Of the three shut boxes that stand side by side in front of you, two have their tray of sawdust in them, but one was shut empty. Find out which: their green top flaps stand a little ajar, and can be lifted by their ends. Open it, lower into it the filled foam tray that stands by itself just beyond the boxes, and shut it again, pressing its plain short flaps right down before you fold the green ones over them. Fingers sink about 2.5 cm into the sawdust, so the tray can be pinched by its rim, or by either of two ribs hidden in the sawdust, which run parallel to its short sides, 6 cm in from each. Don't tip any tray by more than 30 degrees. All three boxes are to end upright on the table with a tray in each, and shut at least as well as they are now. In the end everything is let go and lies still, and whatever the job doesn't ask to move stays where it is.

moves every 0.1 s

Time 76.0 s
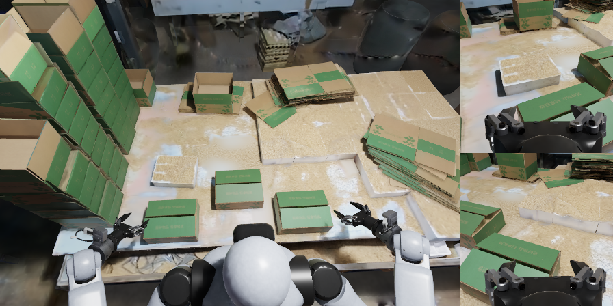C556 R616757358462559571590505544090e621725218 L395757347528559576594498467090e405722206

R491502509501494501482 L510501504501508505482
R481504517502488502482 L519502508502515511482
R470509528502484502469e536481536 L532505514501520514469e476478515
R463511536502482503478e542478548 L542506518501522515479e471476521
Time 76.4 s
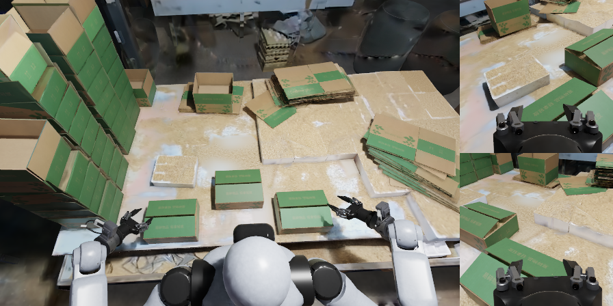C556 R606759367448556565580505560063e630722229 L404758352535562571584513447062e398718211

R457515539501480503469 L548506520502524517469
R458514541501479503479 L551505521503526518479
R457513542502478503469 L553505522503528519469
R458514542502478503478 L552506522503529519479
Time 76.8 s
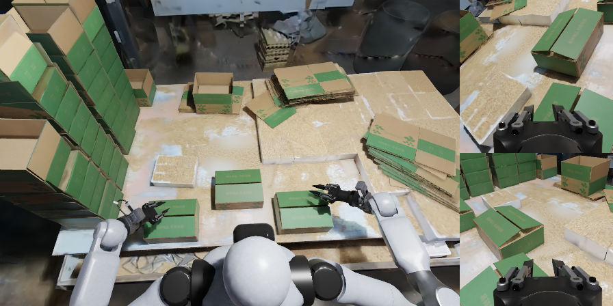C556 R586763384427550546556506582027e645712260 L424760361542570558551535422026e384712227

R459515541501477503469 L552505522503530520469
R461515542502477503478 L551505521503530521479
R461519541502479502490 L551505521503531521490
R460523538501480501500 L551505521503532522500
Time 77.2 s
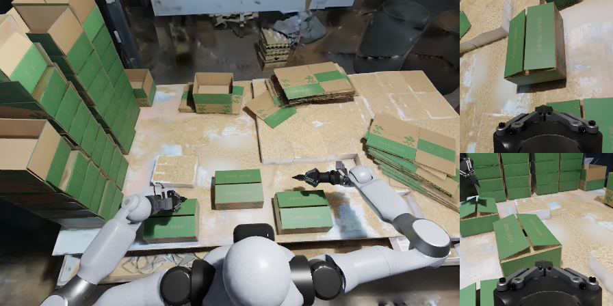C556 R566767400413544521525504597000e645699301 L445762370541581543500547412000e372706258

R458528525501480501500 L550505523504532522500
R457532515502482501500 L550504523504531521500
R465529506502484502500 L549504523503530521500
R473521501502486502500 L549503525504530521500
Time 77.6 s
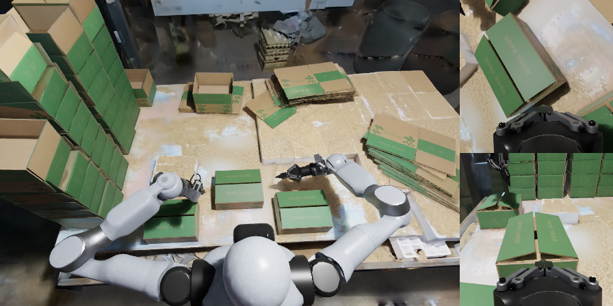C556 R549778404409541498498502600000e632700329 L466765379530590530447542426000e374699297

R489512502501493500500 L549503526504530520500
R498504502 L548505525503529520500
R502500502 L547505525503526519500
L548504525503525519500
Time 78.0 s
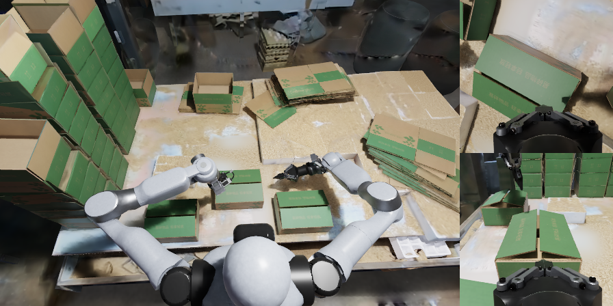C556 R547780405409542494494501600000e629702333 L486767388515596525412524459000e392691330

L545504525503524518500e563469554
L543503525503522516500e564467542
L530502521503519514500
L523501517503518513500
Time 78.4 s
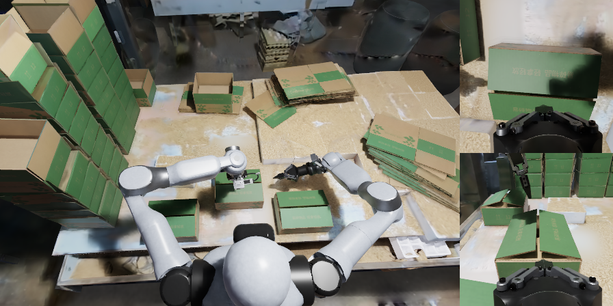C556 R547780405409542495494501600000e629702333 L502769396502597526401504490000e415681347

L510501510502509508500e525485509
L503500504501502502500e510488501
L497499502
hold
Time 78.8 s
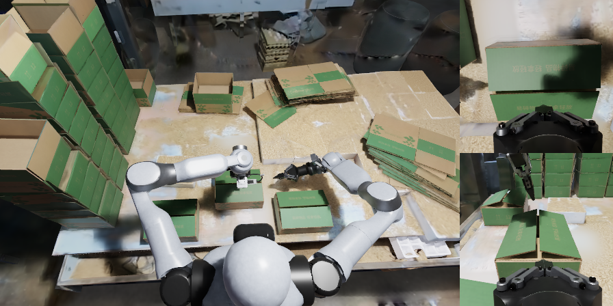C556 R547780405409542495494501600000e629702333 L504769398499596527400500496000e420678349

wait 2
R491505501
R483511501
R476516499499500501500
R474518498
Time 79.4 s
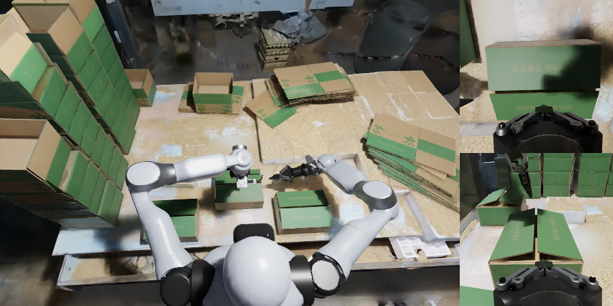C556 R541785406409541495495501600000e627704336 L504769398499596527400500495000e420677349

R475518498
R478516498
R484511498
R488506498
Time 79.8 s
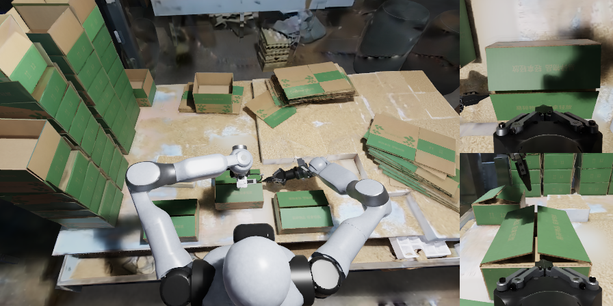C556 R533790405409541495495502600000e624707339 L504769398499596527400500495000e420677349

R489503499
R489504498
R493497498
R497489498
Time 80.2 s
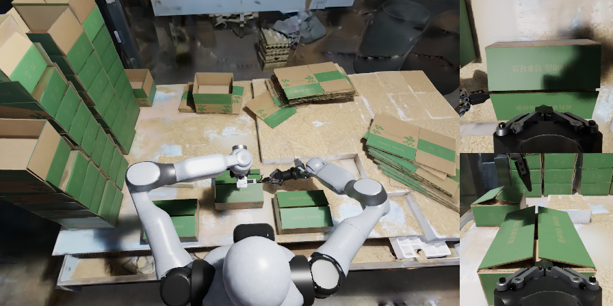C556 R530790405409541495495502600000e623706340 L504769398499596527400500495000e420677349

R499484501
R499484502
R499484502
R499484503
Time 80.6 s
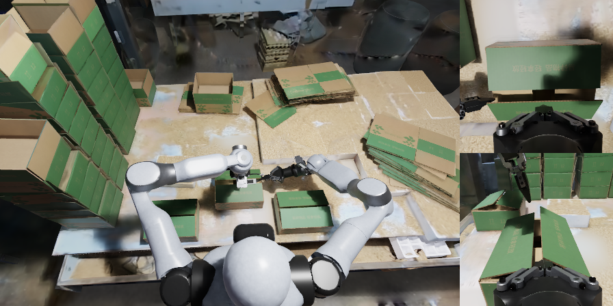C556 R530784406409541495495502600000e625703338 L504769398499596527400500495000e420677349

R512489503501501498500
R525494502501501495500
R542490496500500492500
R552484491500500491500
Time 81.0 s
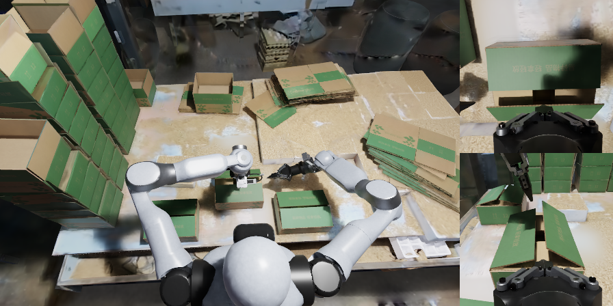C556 R542779405412548495495502600000e629699333 L504769398499596527400500495000e420677349

R557477489501501491500
R556475485500500491500
R553474485500500492500
R552475487501501492500
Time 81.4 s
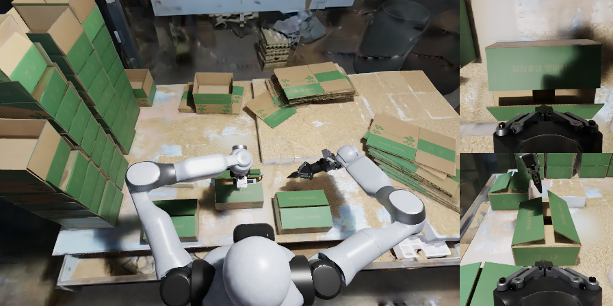C556 R566769399419559495496502600000e637693320 L504769398499596527400500495000e420677349

R541481489501501492500
R530485492500500494500e505488484
R514493495500499497500e501491494
R506499500
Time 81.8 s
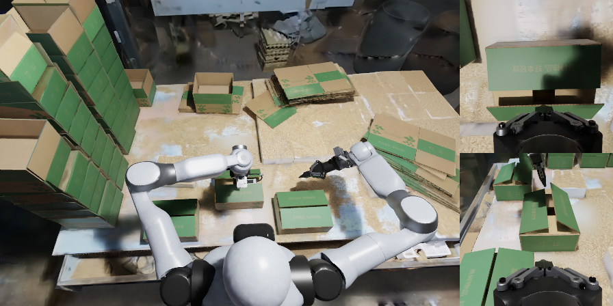C556 R576764396423564496496501600000e640690313 L504769398499596527400500495000e420678349

hold
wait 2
L497515505501500501500
L494530511
L494541511
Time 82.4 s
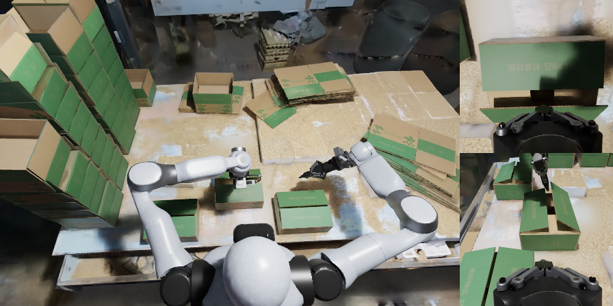C556 R576765396423564496496501600000e640690313 L503776401498596528400500495000e421681350

L498543511e509514508
L500538509e510512508
L498532509
L499508508
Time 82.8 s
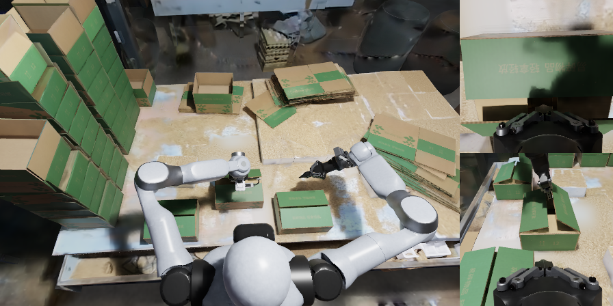C556 R576765396423564496496501600000e640690313 L502789404498596527400499495000e423685352

L499486508
L501473515
L500471521
L500475526
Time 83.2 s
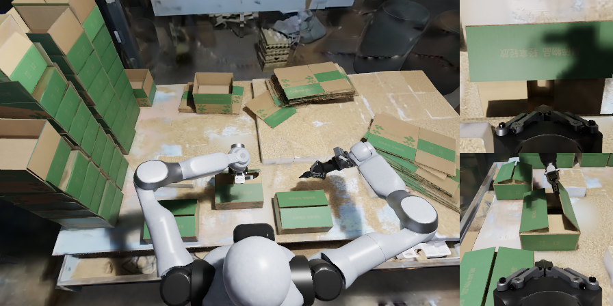C556 R576765396423564496496501600000e640690313 L502780410498596527400499496000e424682352

L500477529
L500486532
L499493534
L500501531
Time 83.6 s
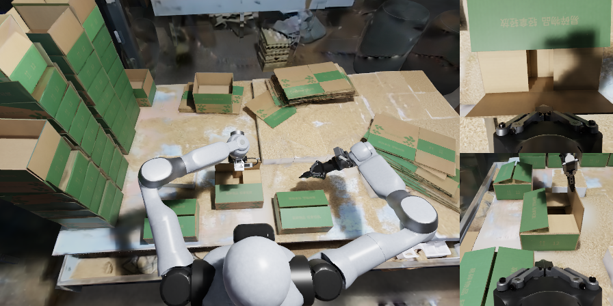C556 R576765396423564496496501600000e640690313 L502775422498596527400499496000e428682353

L499506529
L499505517
L499503506
L501501501
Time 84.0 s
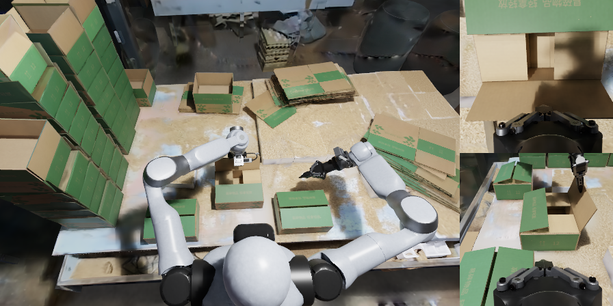C556 R576765396423564496496501600000e640690313 L501777428498596527400500495000e431683355

hold
hold
hold
hold
hold
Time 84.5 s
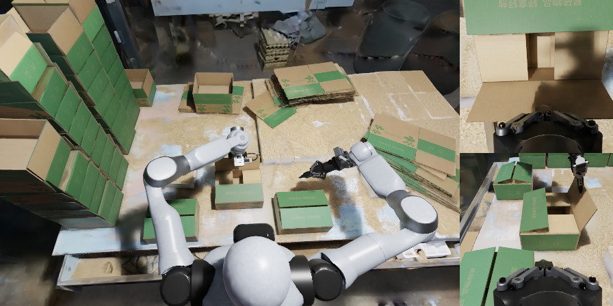C556 R576765396423564496496501600000e640690313 L501777428498596528400499495000e432684355

hold
L500491493487499499500
L500482485473499499500
L501492478467498498500
L502514464471493497500
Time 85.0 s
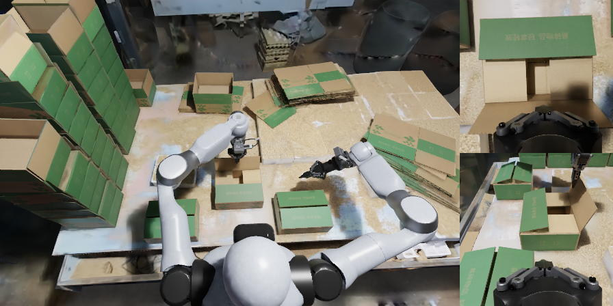C556 R576765396423564496496501600000e640690313 L502774418499599490400499494000e441688358

L506520472483493496500
L496505495497498501500
L499497501
hold
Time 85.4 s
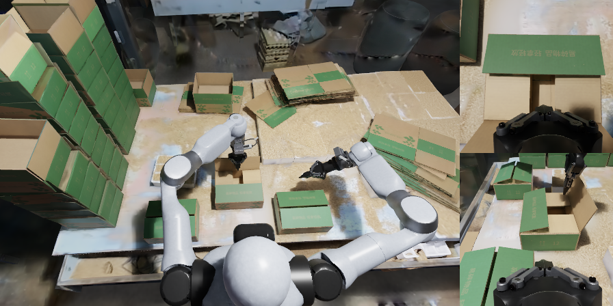C556 R576765396423564496496501600000e640690313 L502778414501598481400499491000e443690359

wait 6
L498501498495491498500
L497503497490482496500
L490506499487475496500
L488507498486472495500
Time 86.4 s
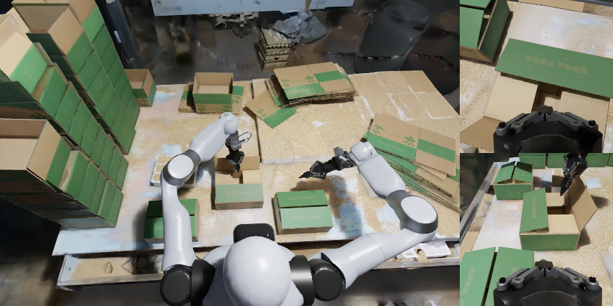C556 R576765396423564496496501600000e640690313 L503778411517593468407504464000e443690359

L484509498486472495500
L485511496485472494500
L486512494486475495500
L487512493488478496500
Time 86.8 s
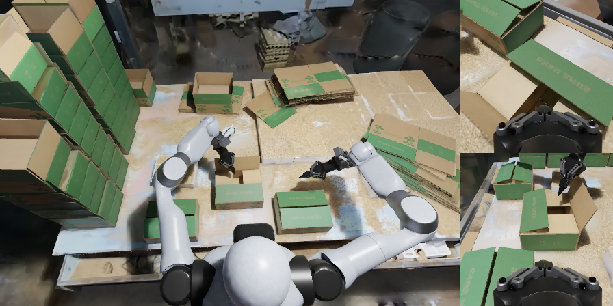C556 R576765396423564496496501600000e640690313 L498781409539583461428500430000e437693358

L498515491493488497500
L507521488498497499500
L515526485
L513530483
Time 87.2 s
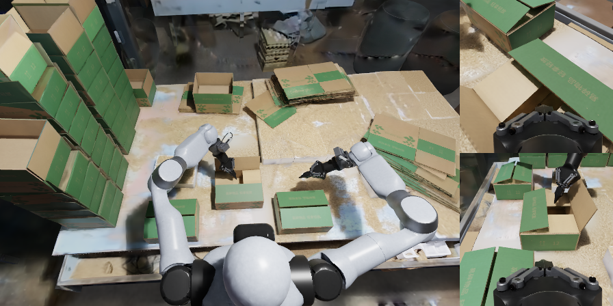C556 R576765396423564496496501600000e640690313 L501789406544581461434500425000e433696358

L513532483
L514532483
L512527485
L510522486
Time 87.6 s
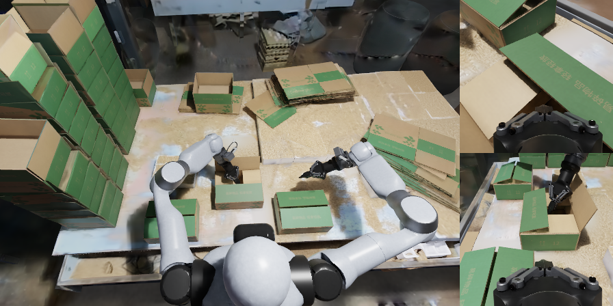C556 R576765396423564496496501600000e640690313 L507800400544581461434499425000e433699358

L505502492
L501484494
L500470496
L500466495
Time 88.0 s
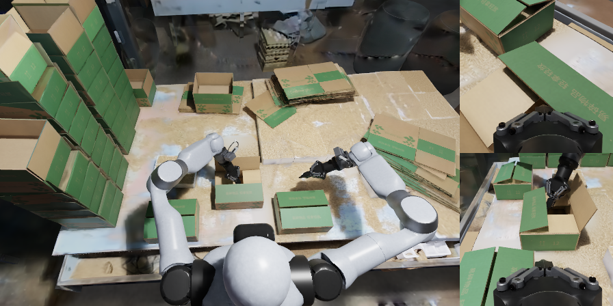C556 R576765396423564496496501600000e640690313 L507794398543581461434499425000e431695357

L502467489
L502468486
L502470482e491472491
L502471480e491471490
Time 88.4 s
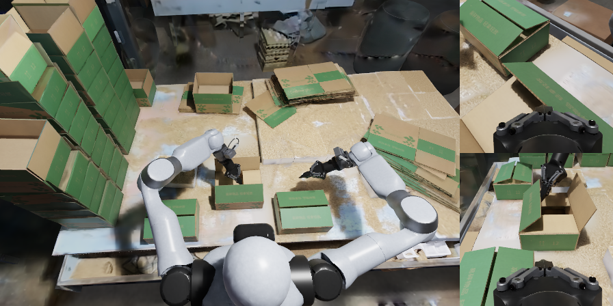C556 R576765396423564496496501600000e640690313 L508781392543581461434499425000e426685353

L499479475
L500483471
L501491467
L501496465
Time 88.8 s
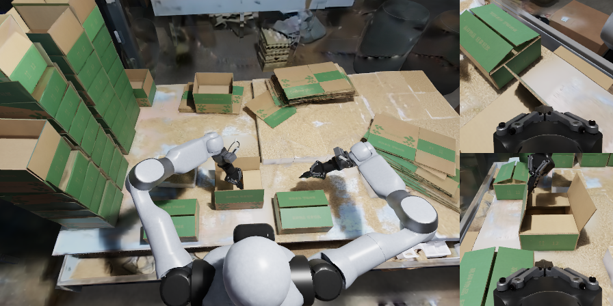C556 R576765396423564496496501600000e640690313 L509775381544581461434499425000e420678349

L499503467
L499507470
L499506482
L498502493
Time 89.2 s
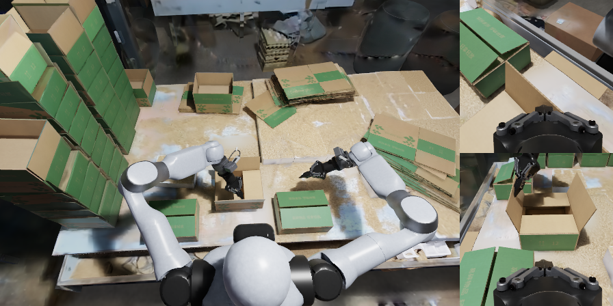C556 R576765396423564496496501600000e640690313 L509776372543581460433499425000e416676346

hold
hold
hold
hold
hold
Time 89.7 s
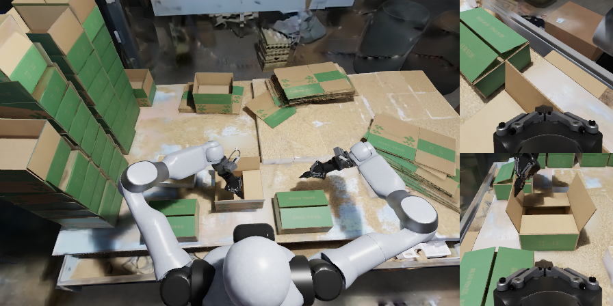C556 R576765396423564496496501600000e640690313 L508776372543581460433499426000e415675345

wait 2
L497500509509504497500
L495499519519508494500
L492499530525511492500
L490501536528513491500
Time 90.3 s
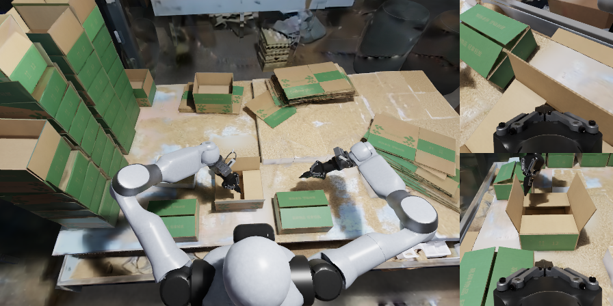C556 R576765396423564496496501600000e640690313 L505777383546586480425526439000e410675341

L488515537529513491500
L488528533529513491500
L490534522524511492500
L493533516520510493500
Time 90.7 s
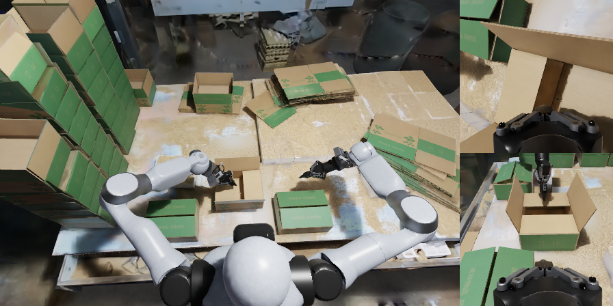C556 R576765396423564496496501600000e640690313 L500787398555583508421555471000e401682337

L506531508510505496500
L517532500
L524532501
L525533503
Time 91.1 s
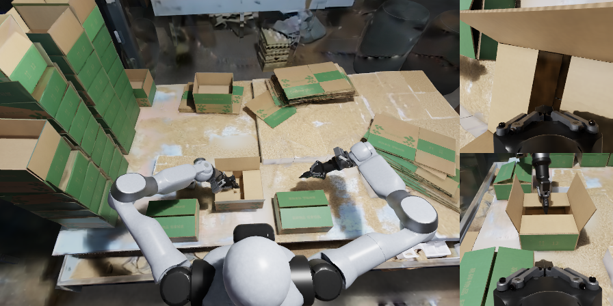C556 R576765396423564496496501600000e640690313 L507800399557581511422558476000e404690342

L522530504
L519526503
L509502502
L503480500
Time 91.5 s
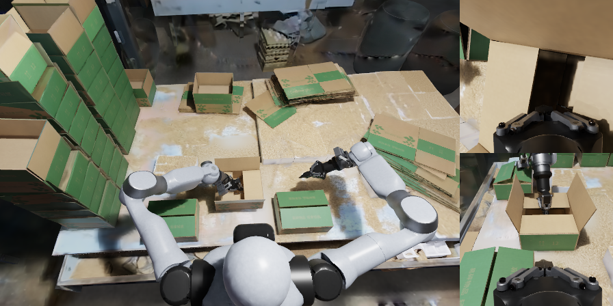C556 R576765396423564496496501600000e640690313 L512805400557582510422557476000e409694346

L503465502
L505462501
L509462500e495486494
L512462500e497487495
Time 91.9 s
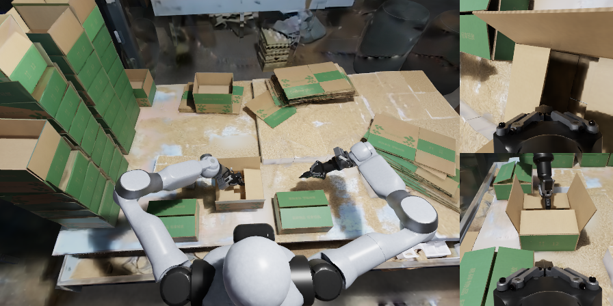C556 R576765396423564496496501600000e640690313 L513791401556582510422557475000e408687344

L517464499
L520465500
L527472500
L532477500
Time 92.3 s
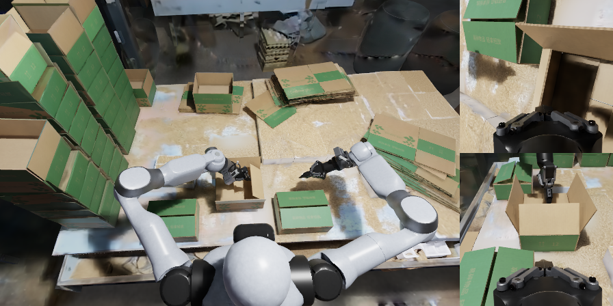C556 R576765396423564496496501600000e640690313 L522779401557582510422558475000e411682345

L535486500
L537491501
L535498501
L532504500
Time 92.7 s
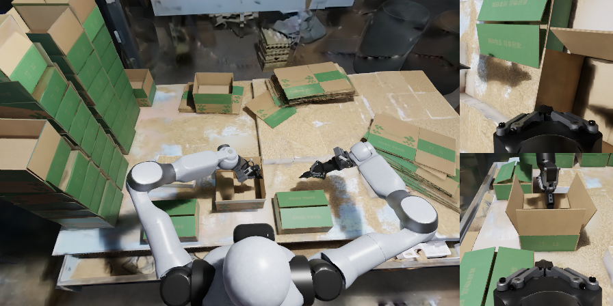C556 R576765396423564496496501600000e640690313 L536776401557581511422558476000e420680349

L518504499
L507502499
hold
hold
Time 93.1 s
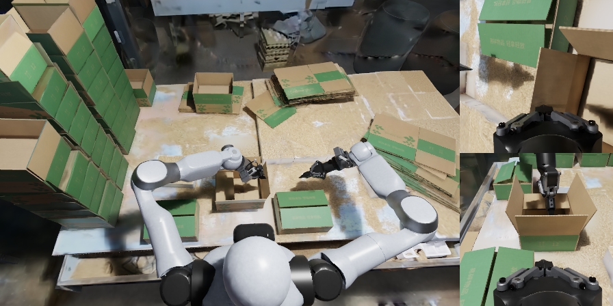C556 R576765396423564496496501600000e640690313 L538777402557581511422558476000e423681351

L502500498
L502500498
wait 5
L495488504501501502514
L489476508502502504509
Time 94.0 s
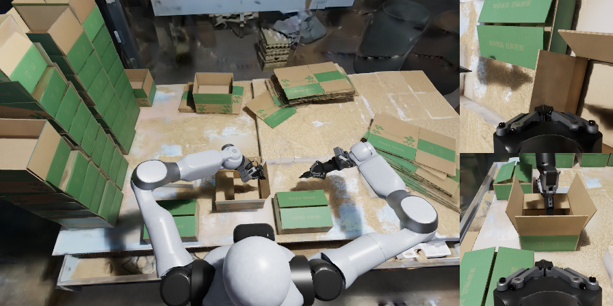C556 R576765396423564496496501600000e640690313 L537775401555583509420556477005e422679350

L475462516504502505513
L461458519505501506507
R487499502500500498500 L445472519505501507512
R474498503500500497500 L437489513504502507509
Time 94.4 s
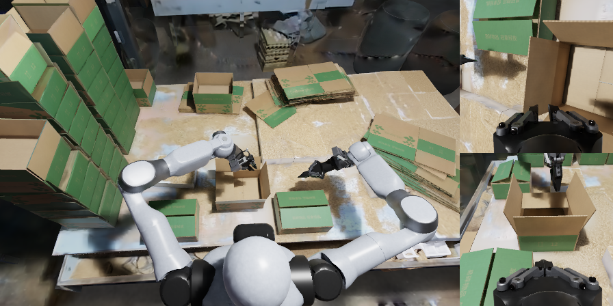C556 R573765397425566496497502600000e639689314 L521762407549587512415550482019e415672344

R455495504500499496500 L430502511504501509513
R444495506500499495500e486481519 L431502510505502509509
R436493506500498495500e481479524 L432501509505503509513
R436494506500499495500 L431502509505502509509
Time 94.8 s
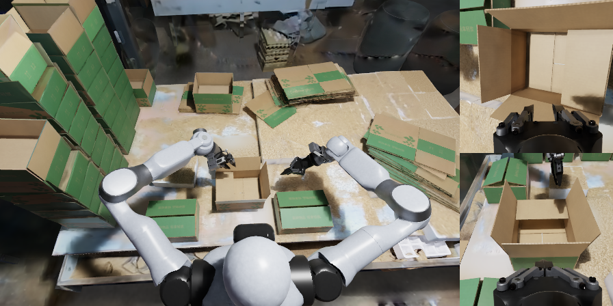C556 R551763401430571497497502600000e633682322 L493763411538591517409540489034e404671335

R437501505500499495500 L431502509505502509506e472507478
R437507503500499494500 L431502509504502509500e474508478
R442523499500499494500 L433501509504502509500
R446535495500499495500 L432501510505502509500
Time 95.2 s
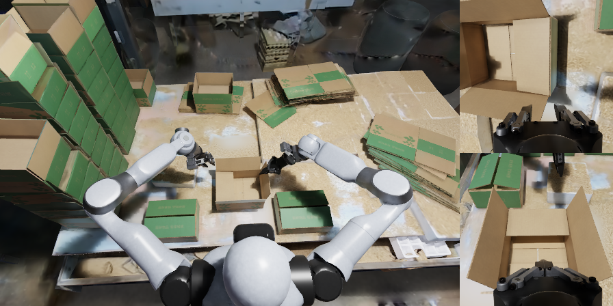C556 R526769403436577498497500600000e622679335 L465764414526594521404528495037e395672326

R453545494498499495500 L431504510505502509500
R456548494499499495500 L432507510505501509500
R463545497499500496500e474520528 L433515510504501509500
R467541496499500496500e476522525 L432522510504502510500e504483492
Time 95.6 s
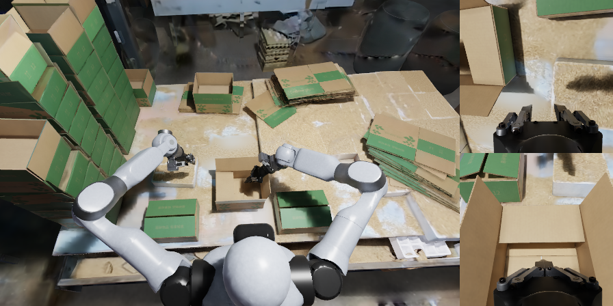C556 R509787401441581496496502600000e611684347 L439769418516595527401516500037e392668320

R472536499 L431526509503501509500
R475533499 L434527509503501508500
R478533500 L435528509503501507500
R476532499 L437529508503501506500e499505502
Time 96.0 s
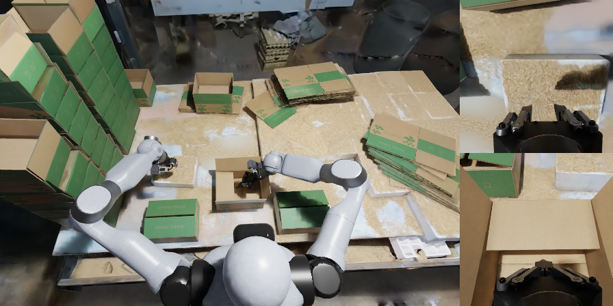C556 R499802401443582497496501600000e602692354 L414780423506595532400505504037e389672319

R479527499 L444535511502500505500e508502513
R482523500 L448540512501500506500
R491500502 L470539511500500503500
R497478501 L488536509
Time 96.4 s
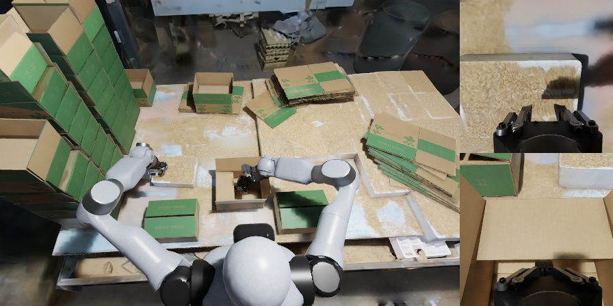C556 R493806400443582496496502600000e598695357 L398795428502594534400501504037e392675325

R499464503 L498519507e515500519
R498462501 L499506502e514491511
R494462500e507486494 L495499500
R491462500e505487495 L496499499
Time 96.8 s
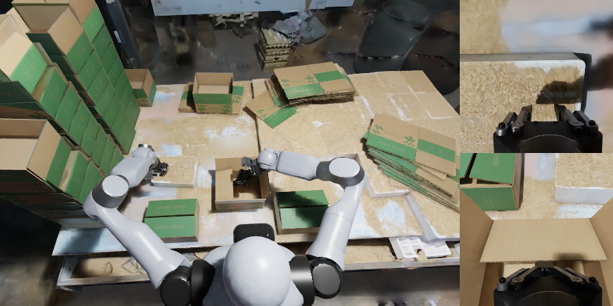C556 R492792401443582496497502600000e600689355 L398798429502594533400500504037e396675330

R485463499 L498499500
R482464499 Le509492505
R476470499 Le511490506
R471476499 L497499499
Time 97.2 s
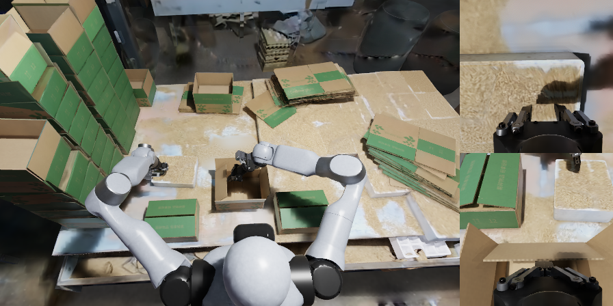C556 R484779400442582496496502600000e597684355 L398798429502594533400500504037e398673331

R466484499
R464490500
R466498500 Le510492506
R469504500e473499509 Le512491507
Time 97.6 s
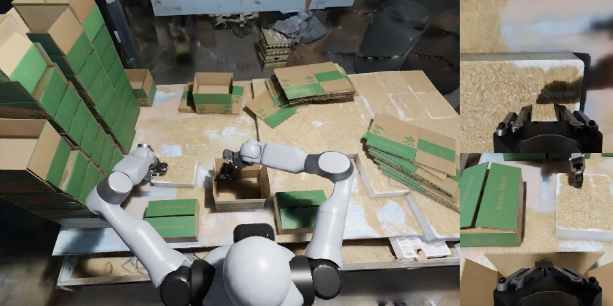C556 R470776399442582496496502600000e588683359 L398798429502594534400500504037e399672332

R483504500e483498505
R496501501
R501500503
R501500503
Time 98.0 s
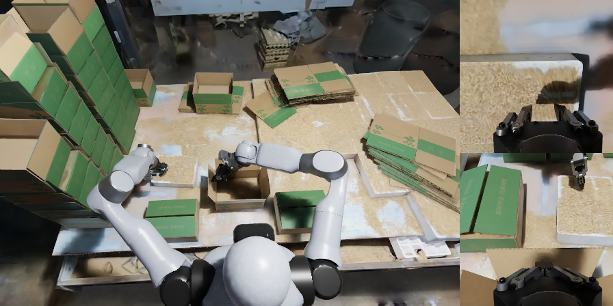C556 R468777399442582496496502600000e584682360 L398798428502594533400500504037e400671332

R501500502
hold
hold
hold
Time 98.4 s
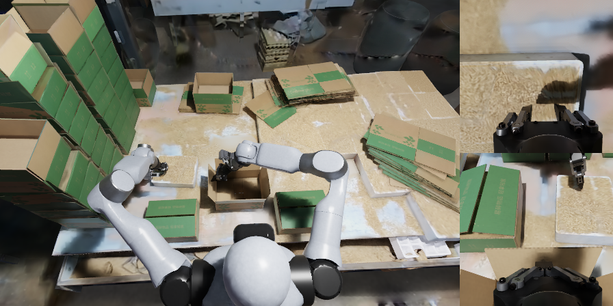C556 R468777400442582496496502600000e585682359 L398798429502594533400500504037e401671333

hold
R510493500500500501500 L501506504
R520485501500500502500 L500512507
R534475502500500503500 L500516508
R543469500500499503500 L499516509500500501500
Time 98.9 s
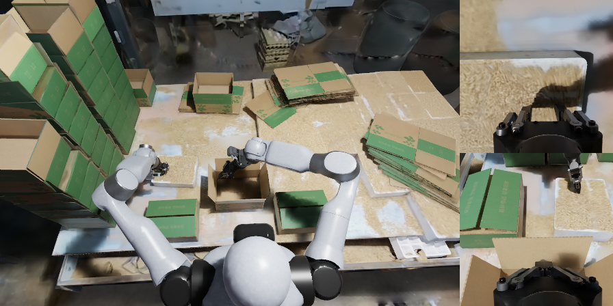C556 R478770400439580496496502600000e595679355 L398802431502594533400500504037e403674336

R552471502500500503500 L500515509e511509514
R555476501500500503500 L500514509e511509513
R560488501500500503500 L497509504
R561495501500500504500 L496504501
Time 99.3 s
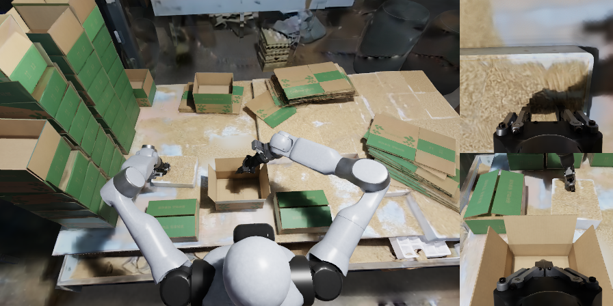C556 R502761401435576496496502600000e612677343 L398806434501594533400500505037e406677340

R562500501500500504500 L498501500501500500463
R562500501500500504500 L499501500501500500463
R562499502500500504500 L498501498500500500474e505497503
R563499504500501503500 L498500499499500501494e506497504
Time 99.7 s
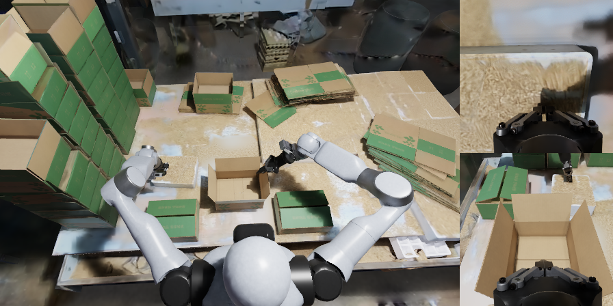C556 R527761401431572495495502600000e626681331 L398806434501594534400500505006e406677340

R563500503500501503500 L499500499499500501495
R563502501500501504500 L499500500500500500495
R563506496500501503500 L499501500501500500495
R562509493500501503500
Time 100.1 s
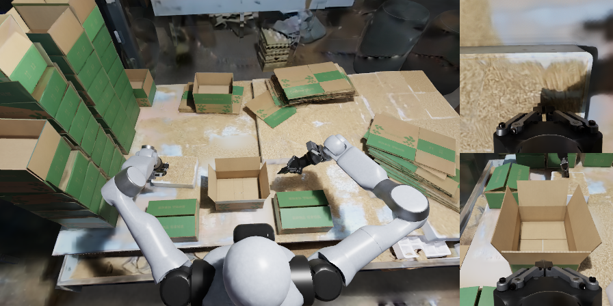C556 R553761400427568495495501600000e635686321 L398806434501594534400500505006e407677340

R560510491500501503500 Le506497504
R559510491500501502500 Le507497504
R547508493499501502500
R536506496499501502500
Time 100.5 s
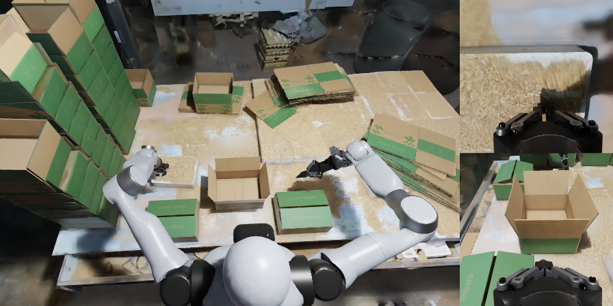C556 R574764396424565495495502600000e640690313 L398806434501594534400499505006e408676341

R518504498
R506502500
hold
hold
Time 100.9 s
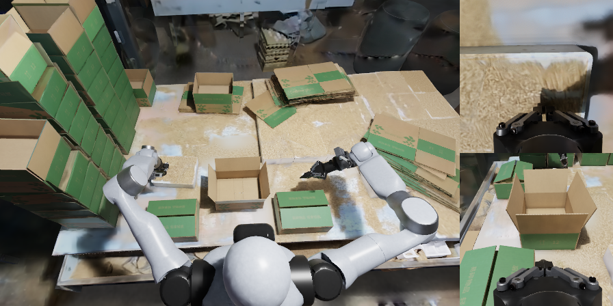C556 R577765396424565496496502600000e640691313 L398806434501594534400499505006e408676341

hold
hold
L500485500
L501471500
L505451504
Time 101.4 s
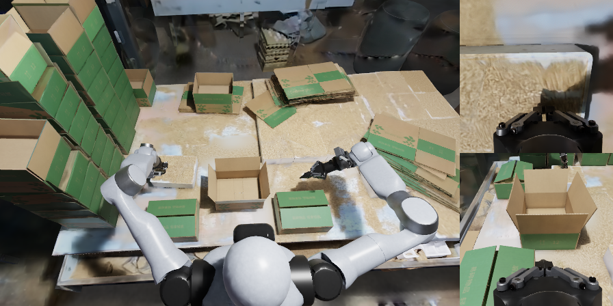C556 R577765396424565496496502600000e640691313 L398800432501594533400499504006e408671339

L509440503
L512436501
L514437500e514459481
L518438499e519460483
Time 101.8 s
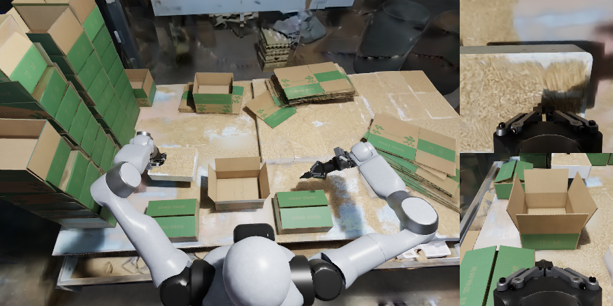C556 R577765396424565495496502600000e640691313 L402777431501594533400499504006e411656331

L520438498
L528444494
L535449492501499500495
L546461487e535464483
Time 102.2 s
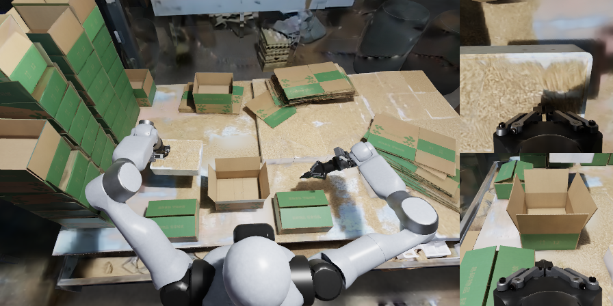C556 R577765396424565495496502600000e640691313 L414756427500594533400500502006e419643323

L553470485e541466484
L555485480500499500495
L554494480
L558499480500500500495
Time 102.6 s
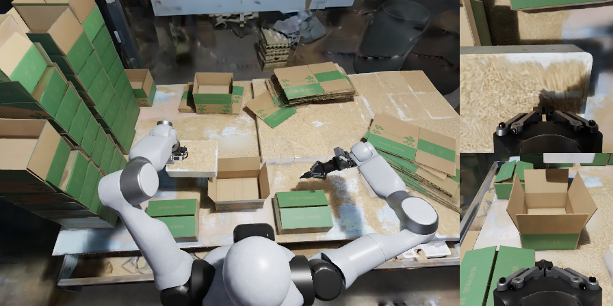C556 R577765396424565495496502600000e640691313 L436751419500594533400500500006e433632318

L559499480501500500495
L559500479501500500495e509492490
L559500479500500500495e500496492
L563500480500500499495
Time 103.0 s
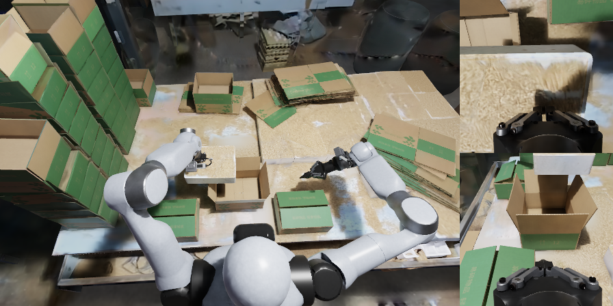C556 R577765396424565495496502600000e640691313 L458753410499595533400499497006e439629315

L562499481
L559500481501500500495e506499501
L558500481e497503505
L554501483
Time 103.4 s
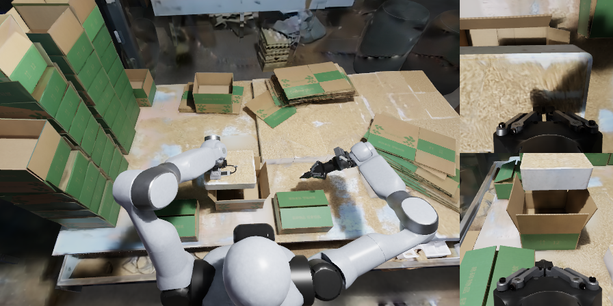C556 R577765396424565495496502600000e640691313 L481753402498594533400499496006e444628316

L544500486500501499495
L522499494e496504506
L509497500e488505506
L503498503
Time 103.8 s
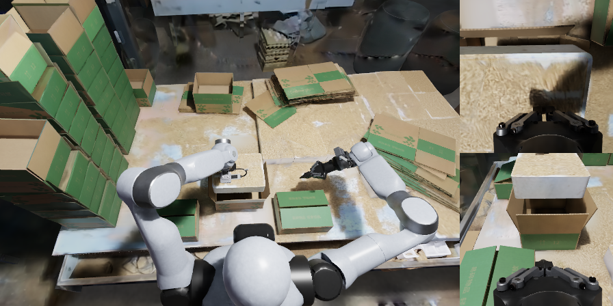C556 R577765396424565495496502600000e640691313 L488754399498595532400499495006e445629317

L504497503
L503497503
L503497503
L502498502
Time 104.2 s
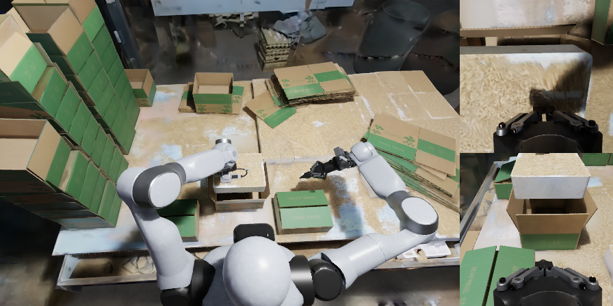C556 R577765396424565495496502600000e640691313 L488754400498594533400500496006e445629317

L501498502
hold
hold
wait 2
L501514501
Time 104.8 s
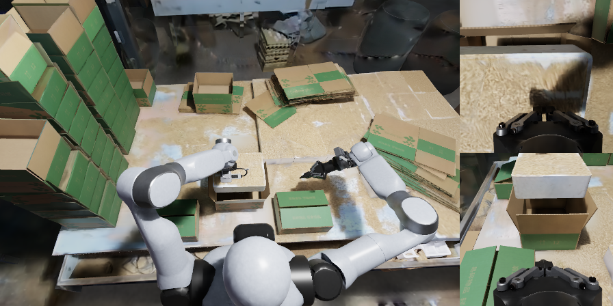C556 R577765396424565495496502600000e640691313 L489754401499594534400500496006e444630319

L502528502501499500495
L501543498e486525532
L499548496e478532537
L501547494
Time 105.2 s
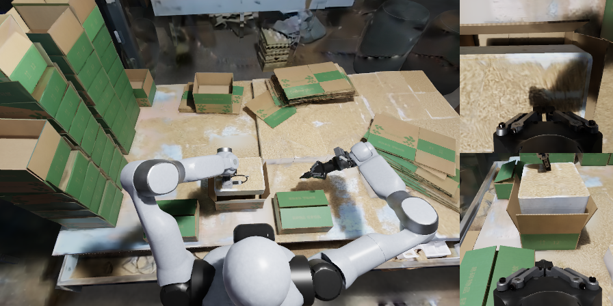C556 R577765396424565495496502600000e640691313 L489769402498594535400500495006e440638329

L502542495
L500533497e487528524
L499527497e481529522
L502524497
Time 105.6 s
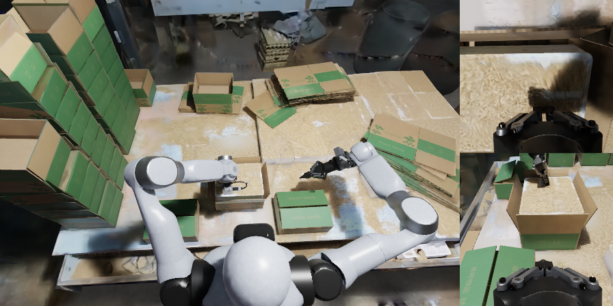C556 R577765396424565495496502600000e640691313 L489782401498594534400500495006e436648338

L502523497
L500530498e493526518
L499537498e491534522
L501539496
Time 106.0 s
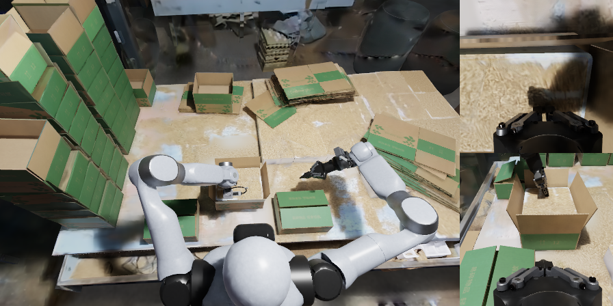C556 R577765396424565495496502600000e640691313 L489794401498594534400500495006e434658345

L501536497
L501525499e495524512
L499515498e489521508
L501509499
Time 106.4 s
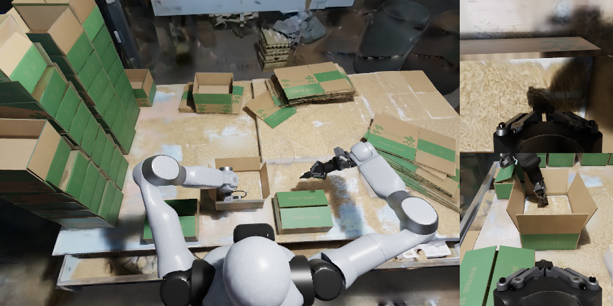C556 R577765396424565495496502600000e640691313 L489803401498594534400500495006e433666349

L501509499
L500506499
L500503499e496506502
L501502499e496505501
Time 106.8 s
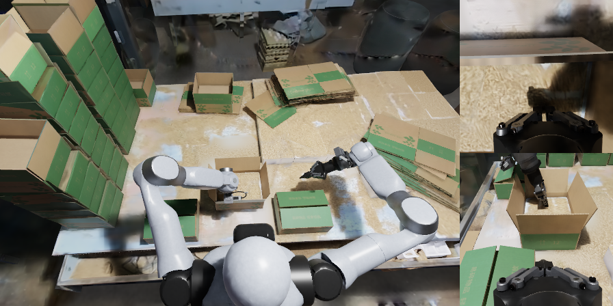C556 R577765396424565495496502600000e640691313 L489804401498594534400500495006e432668350

L501501498
hold
hold
hold
L500501499500500500518
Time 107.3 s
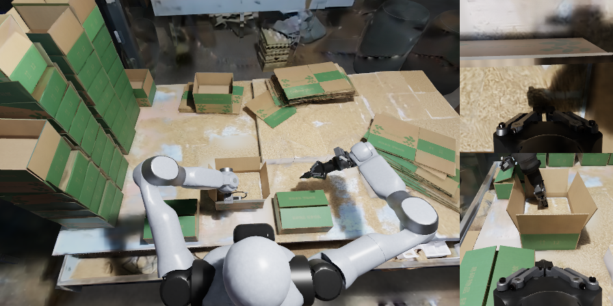C556 R577765396424565495496502600000e640691313 L489804401498594534400500495007e432669350

L500501499500500500518
L500501499500500500514
hold
hold
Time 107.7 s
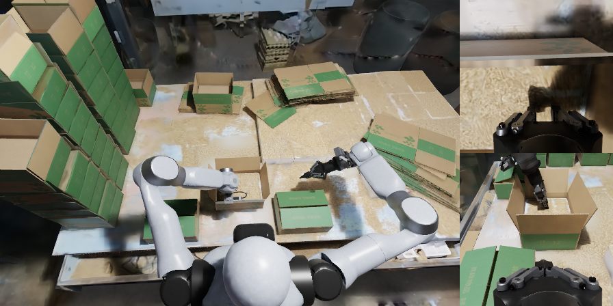C556 R577765396424565495496502600000e640691313 L489804401498594534400500495022e431668349

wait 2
L499486499499500500496
L499472500
L502450502499500500492
L502438500498500500494e481472476
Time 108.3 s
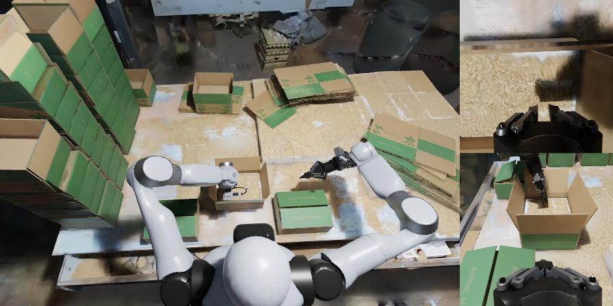C556 R577765396424565495496502600000e640691313 L489791400497595531400498496016e428661345

L503429503500500499492e479472472
L503429501499499498495
Re498493503 L481446500499500499495
Re497492503 L458462502
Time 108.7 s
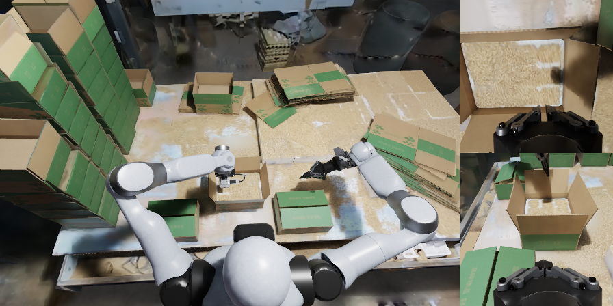C556 R577765396424565495495502600000e640690314 L484767400499595530400500496007e418652333

R490504503 L438484499498499500492
R478508505 L434495498498499500494
R461513506 L444517498498499500500
R451516508 L458534497
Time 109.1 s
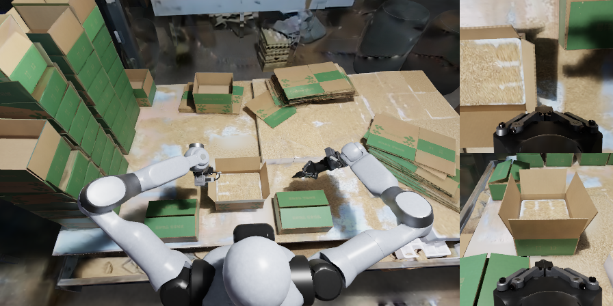C556 R566769399424565496496501600000e637689318 L460768400498596528400499496000e403656323

R445518507 L478541495497500500500e485523505
R446518508 L492539495497499499500
R458515506500499500500 L513519499
R469511504 L525503500
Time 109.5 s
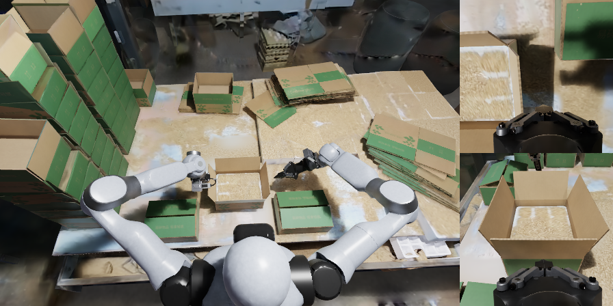C556 R546775402424565496495501600000e631688328 L459780399498597526400500495000e401662327

R468504502 L539491502
R461498499 L543488502
R455500497 L546496502
R453505497 L546505502
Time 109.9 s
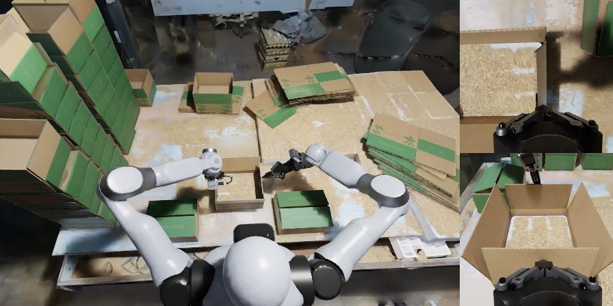C556 R529776403424565496496501600000e626688334 L476777400498596526400500495000e413659334

R456517495 L542518500
R461526496 L538526501
R473533496 L528531499
R481534498 L521532499
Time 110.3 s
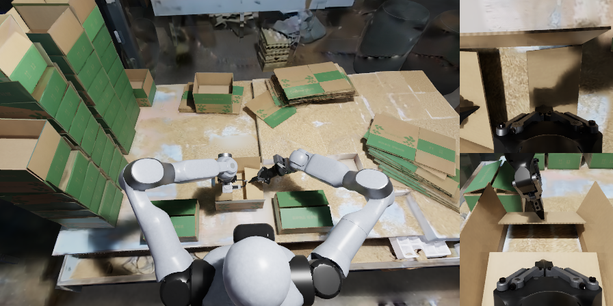C556 R514787401424564495495501600000e619691342 L490787400498596526400500495000e424663344

R492526500e493514509 L511524500
R499517501e497510504 L505516500
R502512503 L502512501e500512506
R501513503 L502513500e499513506
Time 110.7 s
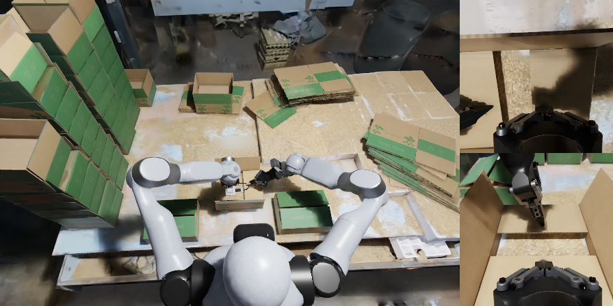C556 R513793401424564495495501600000e618696344 L492794400498597526400500496000e426668348

R501508501 L501508499
R502504501
R507493500 L499485502
R511485499 L498470501
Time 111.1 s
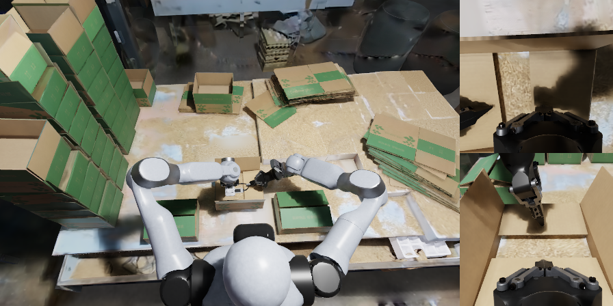C556 R513793401423564495495501600000e618696344 L491793400498597525400499496000e425668347

R516476498 L498462502
R519471496 L498463501
R517474497 L499478500
R513479497 L501492500
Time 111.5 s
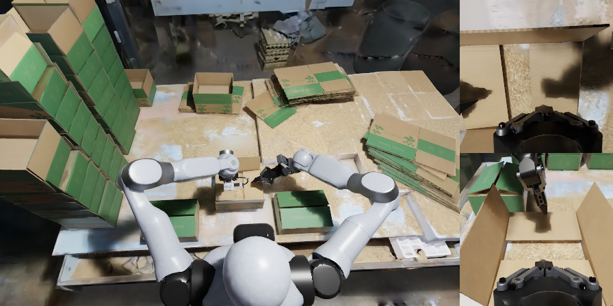C556 R519782400423564495495501600000e623691338 L491781400499596526400500496000e423662343

R508490497 L501500498
R505498500
R503502499
R503502500
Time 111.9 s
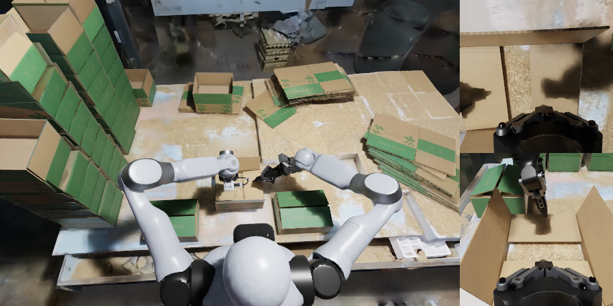C556 R520780399423564496495501600000e624690337 L491781400499597526400500495000e423662343

R503502500
R503502500
hold
hold
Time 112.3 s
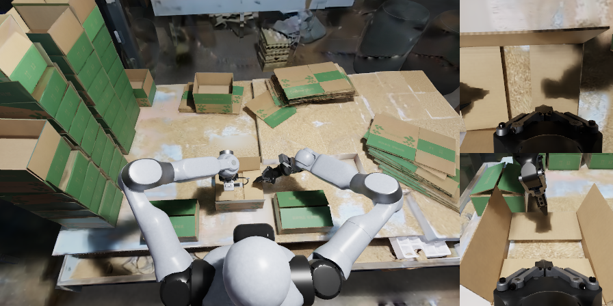C556 R521780399424565495495501600000e624689337 L491781400499597526400500495000e423662343

hold
hold
R499489510500502500500 L501488492
R497479519 L502477483
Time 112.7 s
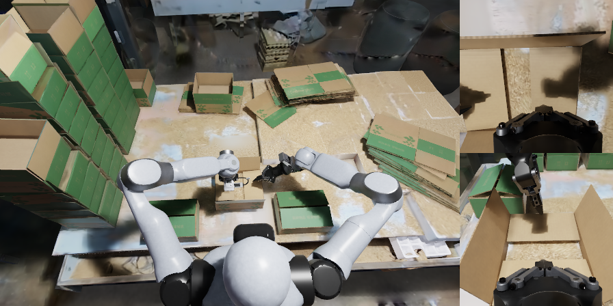C556 R520778401424565496496502600000e623688338 L491778398498597525400499495000e422660341

R495464533501503500500 L504462471
R494455543501505500500 L504453461
R493465557501505500500 L505467448
R493481565501505500500 L505486437
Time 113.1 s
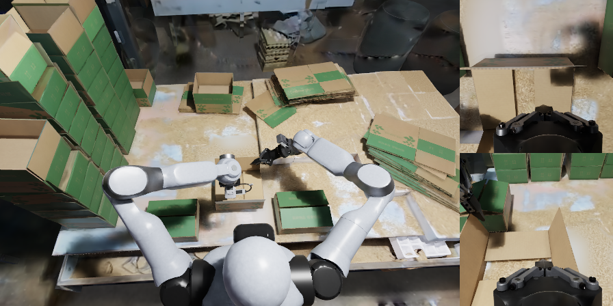C556 R517764420424564500502501600000e615685344 L492764380498596526400500494000e418652332

R494500568501506499500 L502510436
R495508568500506500500 L502522446
R496531551500505500500 L500532470
R499552537501506500500 L499536490498502501500
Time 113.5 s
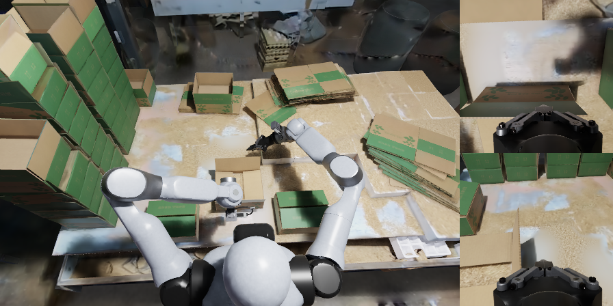C556 R514771443424564506508501600000e600693356 L493773364499597526400500495000e418651332

R500552520499505500500e485538511 L498521513
R499540512499504500500 L499505529e499511508
R499515497 L499498545e498511507
R500501480 L498498550
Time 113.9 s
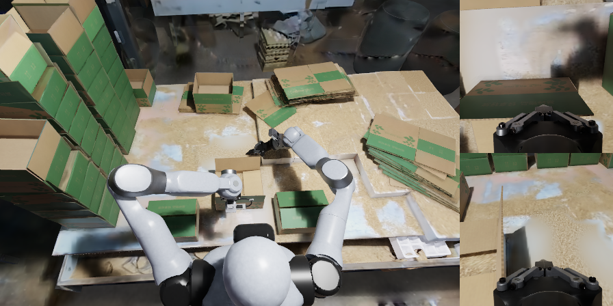C556 R514784445424564510513501599000e598702357 L492776375498597524400499497000e419656336

R501485469 L498509551
R500477465 L498520548
R499478460 L497529536
R499484457 L498532528
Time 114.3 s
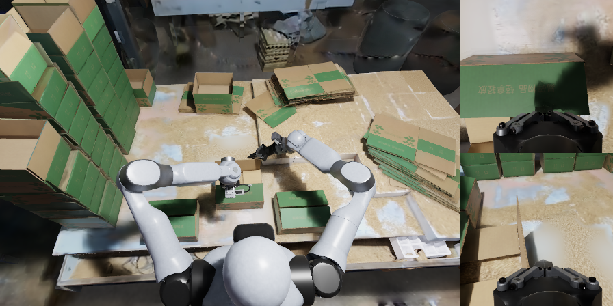C556 R515775432424564510514501599000e611694349 L492784393498597525400499496000e422662342

R499496454 L499525515
R499504453 L498517507
R500516455 L499512505
R500523459 L499513504
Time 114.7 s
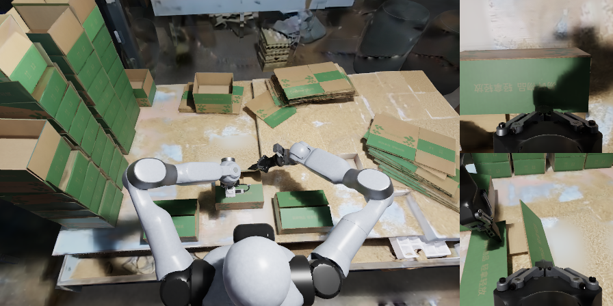C556 R515778416424564510514500599000e620692341 L492790396498597525400499495000e424666346

R499527467 L499508502
R499528474 L500504501
R500522484e505513497
R501516491e503511498
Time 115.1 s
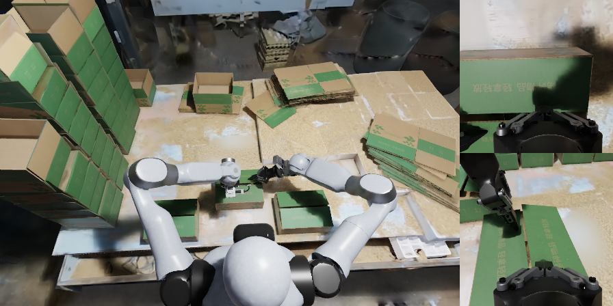C556 R515788407424565509513501599000e623695339 L492791396498597525400499495000e425667346

R500512496
R499511496
R500507497
R500504498
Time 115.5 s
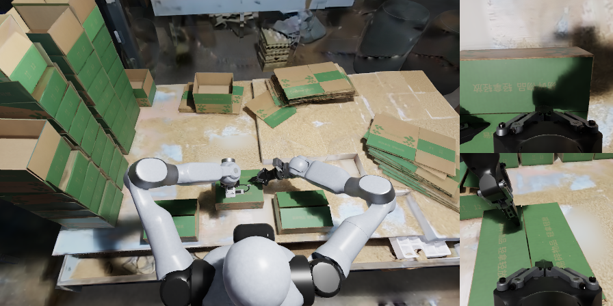C556 R515791406424564509513501599000e624697339 L492792396498597525400499496000e425666346

R503491499500500499518 L499492501500500500518
R506480499500500499518 L498483502500500500518
R517464499500500500533 L495468503501500500533
R526457498500500501522 L494460504501500500522
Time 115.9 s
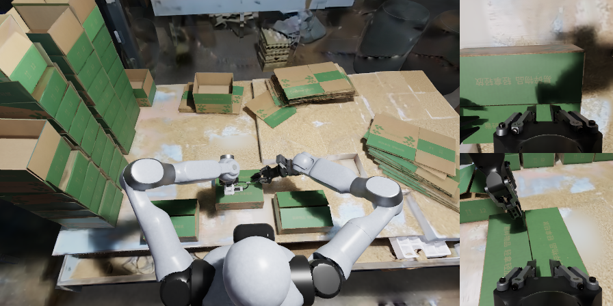C556 R520781405424565509513502599027e627693334 L490784397498597525400499496028e422663343

R539460499501500501531 L484457505500500499531e477486479
R547467496501500500522 L474459505500499499521e471489475
R551473497500501499531 L468465505500498499531
R550475497500501500522 L468471503500500500521
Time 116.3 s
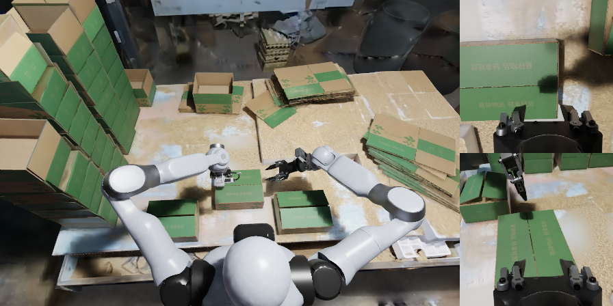C556 R539767404424565508512502599063e636690322 L480769399498597525400499496063e413658334

R540481499501501500531 L473479502500500500531
R531487499501501500522 L480485502501499500522
R514493499500500500513 L489492501501500500513
R506498501 L495497500
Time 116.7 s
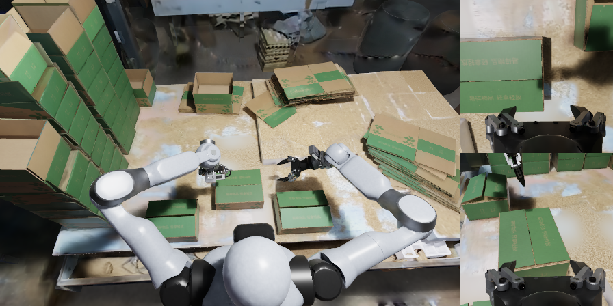C556 R549763403424564509513501599089e639690315 L473764400498597525400499496089e407657329

hold
hold
hold
hold
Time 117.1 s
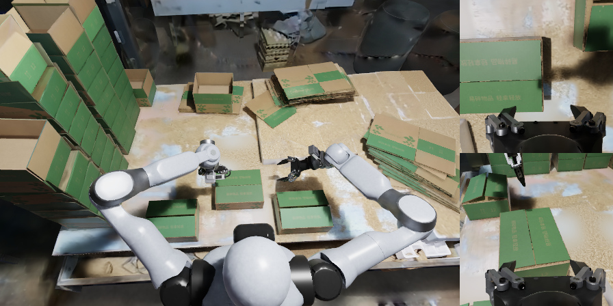C556 R549763403424564509513501599089e639690315 L473764400498597526400499496089e407657328

hold
hold
hold
hold
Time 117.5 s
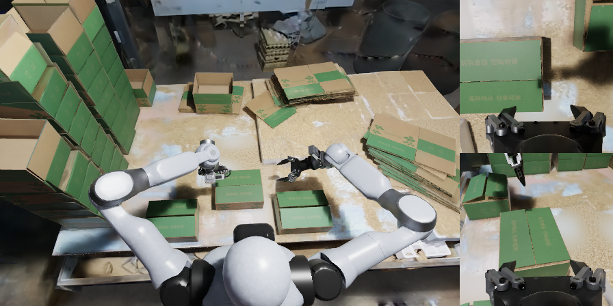C556 R549763403424564509513501599089e639690315 L473764400498597526400499496089e407657328

hold
hold
hold
hold
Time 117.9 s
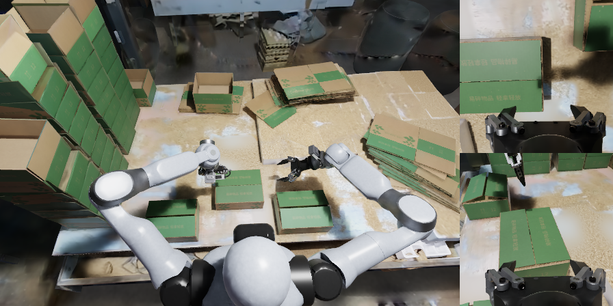C556 R549763403424564509513501599089e639690315 L473764400498597526400499496089e407657328

done
